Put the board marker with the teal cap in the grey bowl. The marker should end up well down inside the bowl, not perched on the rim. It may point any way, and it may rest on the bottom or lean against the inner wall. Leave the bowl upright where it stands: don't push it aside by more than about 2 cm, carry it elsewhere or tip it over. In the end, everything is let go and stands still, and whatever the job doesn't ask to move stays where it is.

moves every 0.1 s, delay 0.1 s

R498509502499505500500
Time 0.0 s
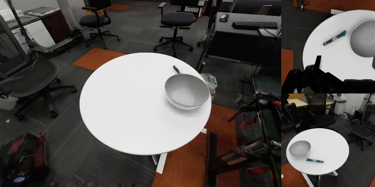C551 R564524353494599510476508403089e659423278

R495519503499510500500
R491532506498515500500
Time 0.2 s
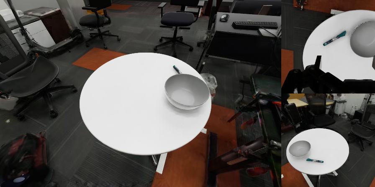C551 R564525353494599510475508404089e659423278

R488542508498519500500
R488541508498518500500
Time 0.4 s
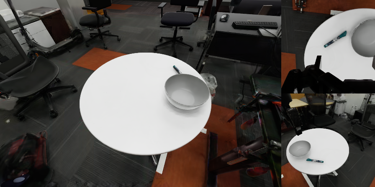C551 R563527353495599510470508405089e657422279

R487543508498519501500
R486544508497519501500
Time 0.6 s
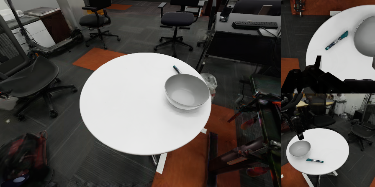C551 R562534354496600509462507408089e652422281

R486543508497519501500
R485544509498520501500
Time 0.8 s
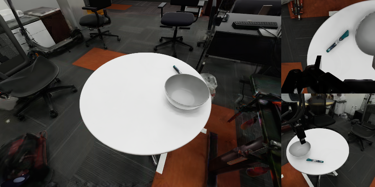C551 R560542355497600508452506412089e646423285

R483545511498520501500
R483543511498519500500
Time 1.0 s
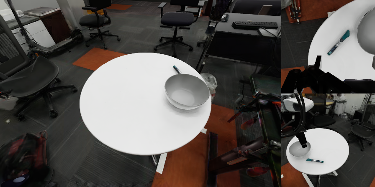C551 R559547356497600507446505416089e642423287

R482544512498520500500
R481545512498520500500
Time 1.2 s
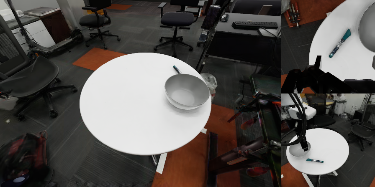C551 R557555357498600506437504423089e635425290

R482544512498520501500
R482546512497520501500
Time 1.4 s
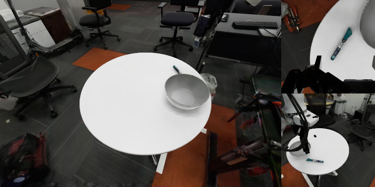C551 R556561358499600505430503429089e629427293

R482547512497520501500
R482545512498519500500
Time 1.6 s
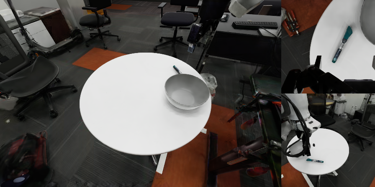C551 R554568359499600504423502436089e623430296

R483541511498518500500
R484536509498517501500
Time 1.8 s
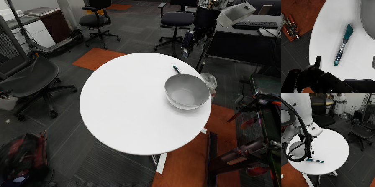C551 R552575360500600503418502443089e617433299

R486529508499515501500
R488524507499513501500
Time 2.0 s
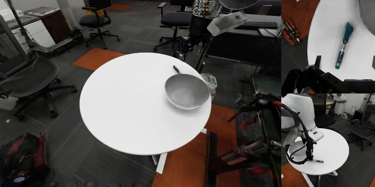C551 R551580361501600502414502449089e613436301

R490519506499511501500
R491512504499508501500
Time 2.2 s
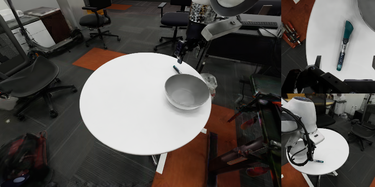C551 R550583362501600502412502453089e610437302

R493510503499508501500
R493509503499508502500
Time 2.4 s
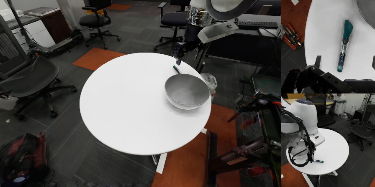C551 R549585362501600501410502456089e608439303

R494509502499508502500
R494510502499508501500
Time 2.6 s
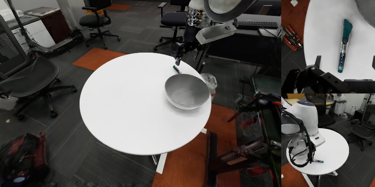C551 R549586362501600501409502459089e608440304

R494511502499508501500
R494509502499507501500
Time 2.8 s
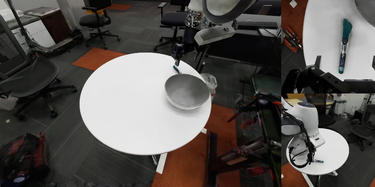C551 R549588363501600501408501462089e607441304

R495506501499505501500
R495504501500504502500
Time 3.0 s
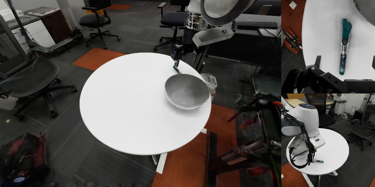C551 R548589363502600500407501464089e606442305

R495502501500503502500
R496501500500503502500
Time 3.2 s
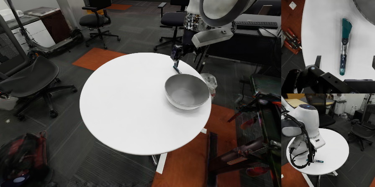C551 R548590363501600500406501465089e605442305

R496501500
R497501500
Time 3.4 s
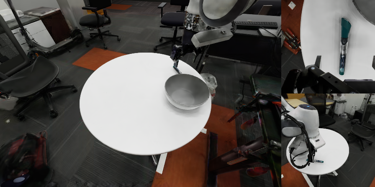C551 R548590363501600500406501466089e605442305

hold
hold
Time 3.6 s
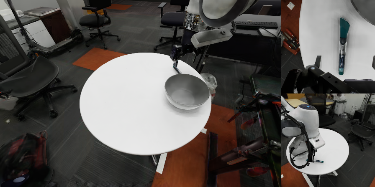C551 R547590363500600500406500467089e605442305

hold
hold
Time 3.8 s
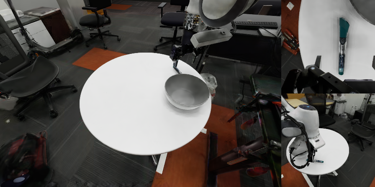C551 R547590363500600500405500467089e605442305

hold
R500513500
R500526500
R500535501
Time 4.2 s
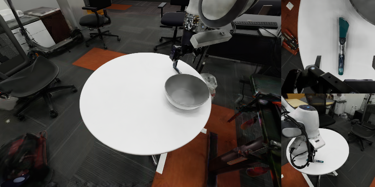C551 R547591363500600500405500468089e605443306

R500539501
R499530502
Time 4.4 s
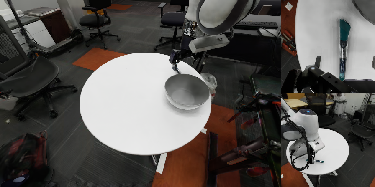C551 R547596362500600500405500469089e602446307

R499520503
R498509503500497500460
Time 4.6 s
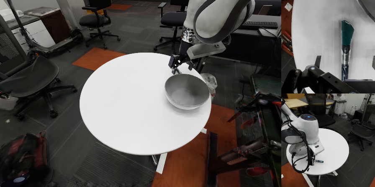C551 R547601362500600500405500469089e600449309

R498502503500497500460
R499499502500497500460
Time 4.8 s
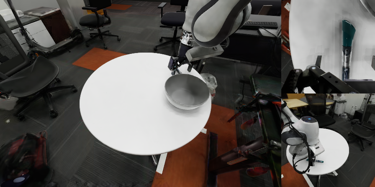C551 R547603363500600500405500469082e599450310

R500498501500497500460
R501498500499497500460
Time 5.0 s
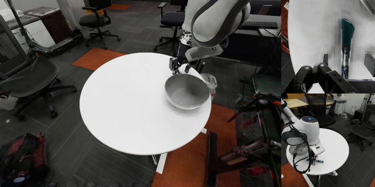C551 R547603363500600500405500469063e599450310

R502499500499497500460
R502499500499497500460
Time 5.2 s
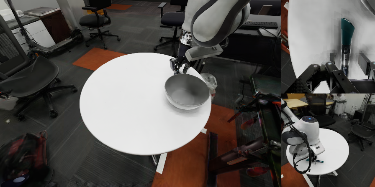C551 R547603363500600500405500469048e599450310

R502499500499498500462
R501499499499499500472
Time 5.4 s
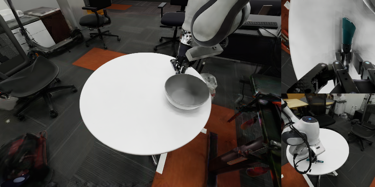C551 R547603363500600500405500467024e599450310

R500499498500500500482
R500499498500500499485
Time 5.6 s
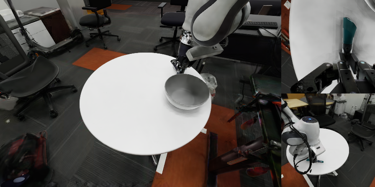C551 R547603364500600500406500467016e599450310

R500499498500500499485
R500499498500500499485
R500499498
R500499498
R501499498
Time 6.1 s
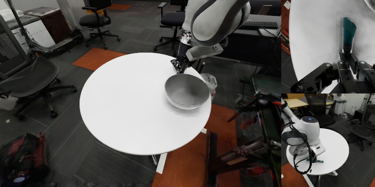C551 R547603363500600500406500467016e599450310

hold
R502487504
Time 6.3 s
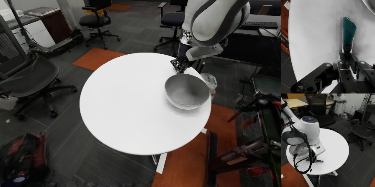C551 R547603363500600500406500466016e599450310

R503476510
R504454515
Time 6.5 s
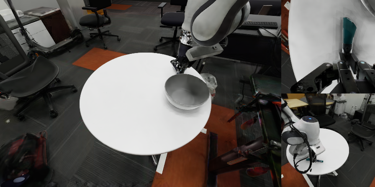C551 R547603363500600499406500466016e599450310

R504436518
R504425505
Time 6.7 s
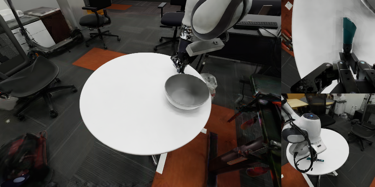C551 R546597365500600499406500467016e601447308

R503421491
R502440471
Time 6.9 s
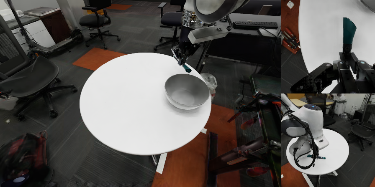C551 R546586367500600499406500466016e606442306

R502462457
R503480450
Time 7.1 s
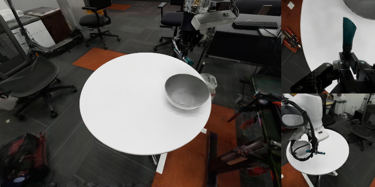C551 R544576363500600499406499466016e611437301

R506492461
R505498464
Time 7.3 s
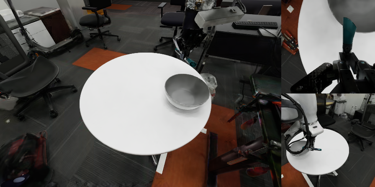C551 R543574355500600498406499466016e613434298

R504502465
R501504461503502501490
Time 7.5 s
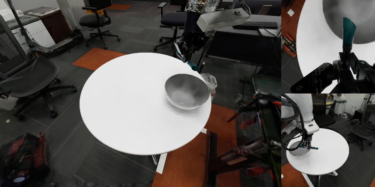C551 R544574351501600498406500466016e614433296

R500503468503501502490
R498504469503501502490
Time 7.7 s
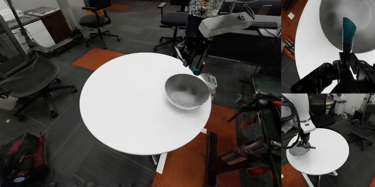C551 R544575343502600497406501466016e615432294

R498504472503501502490
R498504474503501502490
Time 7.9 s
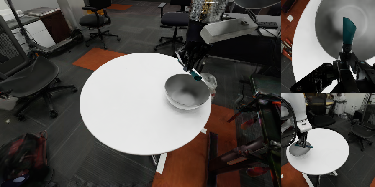C551 R543576338502600497406501466016e615432293

R498504477503501502490
R498503481503501502490
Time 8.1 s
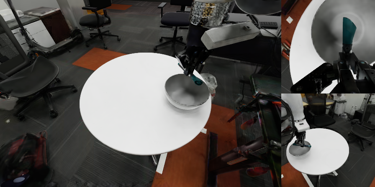C551 R543577335502600497406501466016e615432292

R499501489503501502490
R499500492503501502490
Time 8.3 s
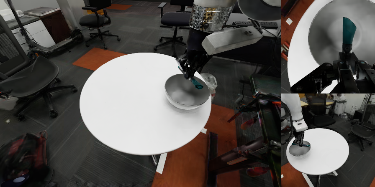C551 R543578330502600497406501466016e614432291

R499500494503501502490
R499500493504501502490
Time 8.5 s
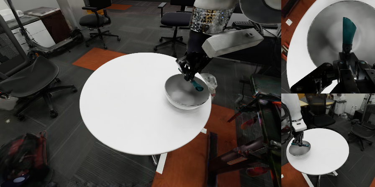C551 R542578329502600497406501466016e614432290

R498500492504501503490
R498500492503501503490
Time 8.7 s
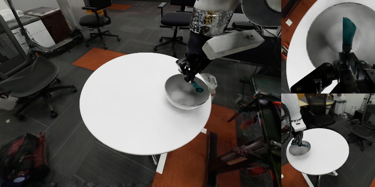C551 R542579327502600497406501466016e614432290

R498500492503501503490
R499500494503501502490
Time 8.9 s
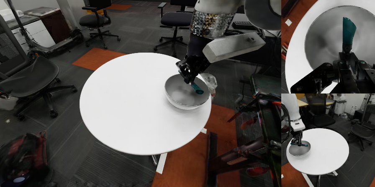C551 R542579326502600498406501466016e614432290

R499499497503501502490
R499498499502501502490
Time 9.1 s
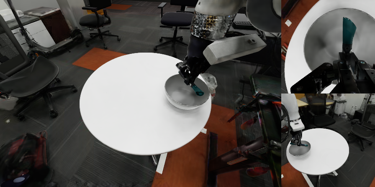C551 R542580325502600498406501466016e614432289

R499498501502501503490
R499498502502501503490
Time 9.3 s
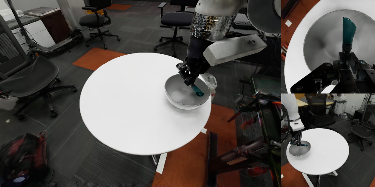C551 R542580324502600498406502466016e614432289

R499498502502501503490
R500498501
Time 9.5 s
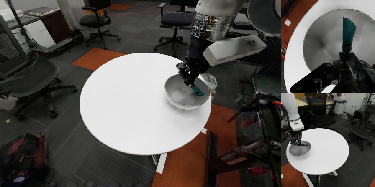C551 R542580325502600498406501466016e614432289

R501497501
R501498501
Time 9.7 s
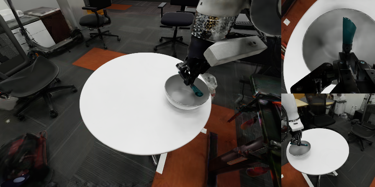C551 R542580324501600499406500467016e614432289

R501498502
R501500502
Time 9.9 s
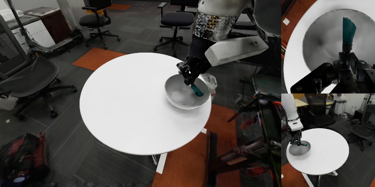C551 R542579324500600499406500467016e615431289

hold
hold
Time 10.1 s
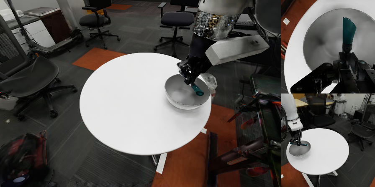C551 R542579325500600500406499467016e615431289

hold
hold
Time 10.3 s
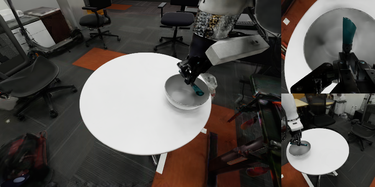C551 R542579325500600499406499467016e615431289

R499516500
R499531501
R499530501
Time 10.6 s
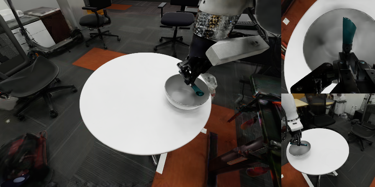C551 R542580325499600500406499467016e615431289

R499539501
R497543502
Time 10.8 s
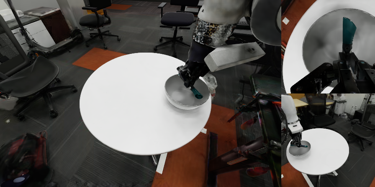C551 R543584325500600500406500467016e612433290

R496539502
R495533502
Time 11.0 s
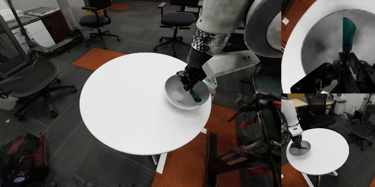C551 R543589324500600501405500467016e609435291

R493522503
R492513504
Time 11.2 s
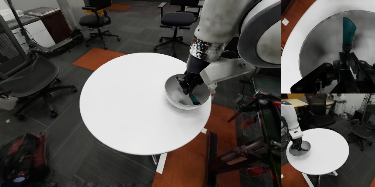C551 R544593324500600501405500468016e606437292

R492508504
R493506503
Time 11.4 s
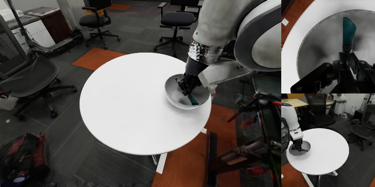C551 R543594324500600501405500468016e604438293

R494506503499499500528
R496506502499499500528
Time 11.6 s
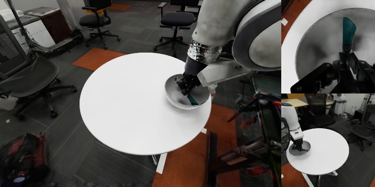C551 R543595324500600500405500468016e604439293

R498505501500499499527
R499503500500499499518
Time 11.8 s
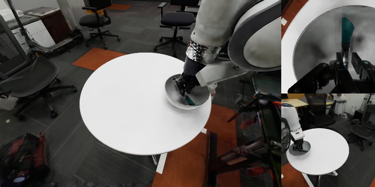C551 R542595325500600500405500467029e603439293

R500501500500500499509
hold
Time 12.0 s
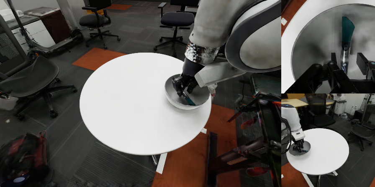C551 R542596325500600500406500467043e602440293

R501498499
R501498499
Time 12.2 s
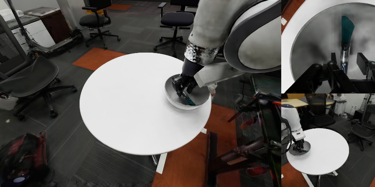C551 R541596325500600500406500467043e602440293

R502498499
R502498499
R502498500
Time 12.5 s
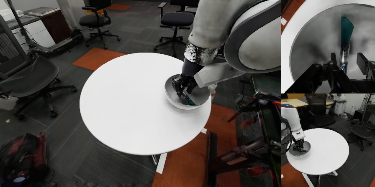C551 R541596325500600500406500467043e602440293

R502498500
R501485500500500500524
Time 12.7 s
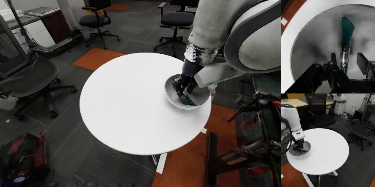C551 R542596325500600500406500467043e602440293

R501471500500500500524
R500453499500500501540
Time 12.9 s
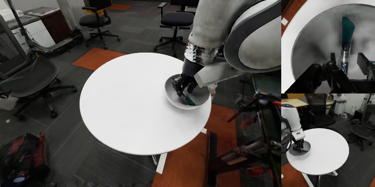C551 R542596325501600500406501467045e602440293

R501439499500500501535
R503437498500500501526
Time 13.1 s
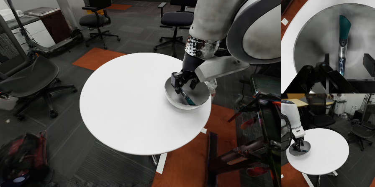C551 R541590325500600499406500467068e606437291

R507440498501500500516
R509460498502501500507
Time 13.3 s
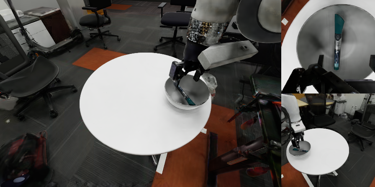C551 R539583325500600498406499466082e611434290

R510478498
R510493499
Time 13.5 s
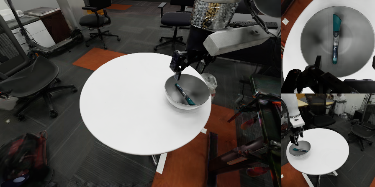C551 R539574325499600498406499466090e617430288

R509500500
R508501501
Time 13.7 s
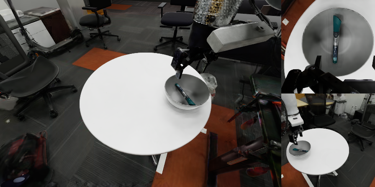C551 R540572325499600498406498467090e619429288

R505500501
R502498501
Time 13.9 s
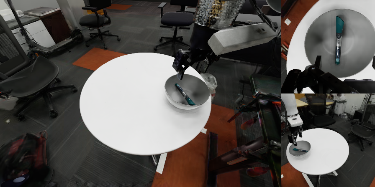C551 R541573325500600499406500467090e619429288

R500497501
R499498501
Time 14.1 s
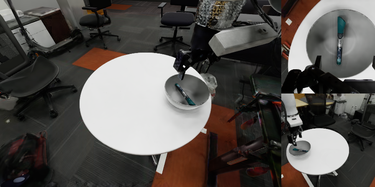C551 R542573325501600500406501467090e619429288

R498499501
hold
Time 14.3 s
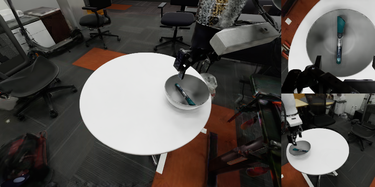C551 R542573325500600500405500467090e620429288

hold
hold
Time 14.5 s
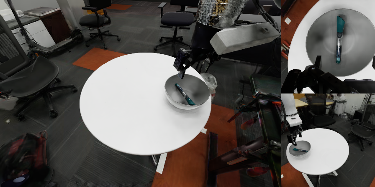C551 R542572325500600500405500467090e620429288

hold
hold
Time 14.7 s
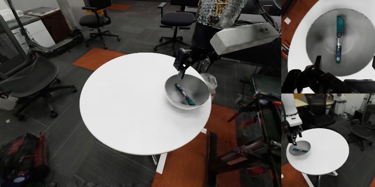C551 R542572325500600500405500467090e620429288

hold
hold
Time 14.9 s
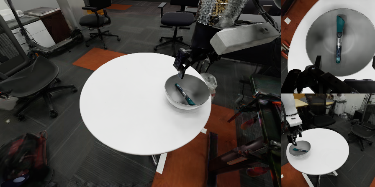C551 R542572325500600500405500467090e620429288

hold
hold
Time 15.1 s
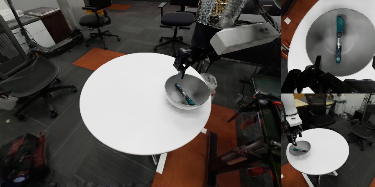C551 R542572325500600500405500467090e620429288

hold
hold
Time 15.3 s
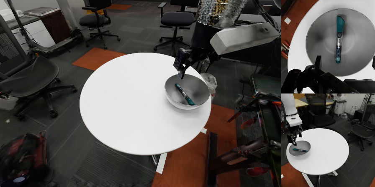C551 R542572325500600500405500467090e620429288

hold
hold
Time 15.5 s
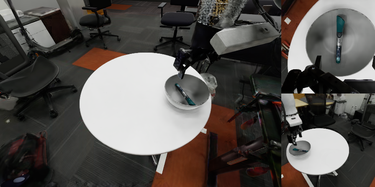C551 R542572325500600500405500467090e620429288

hold
hold
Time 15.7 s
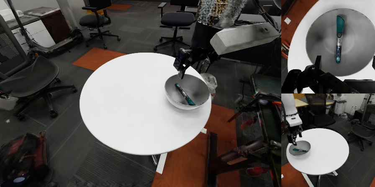C551 R542572325500600500405500467090e620429288

done
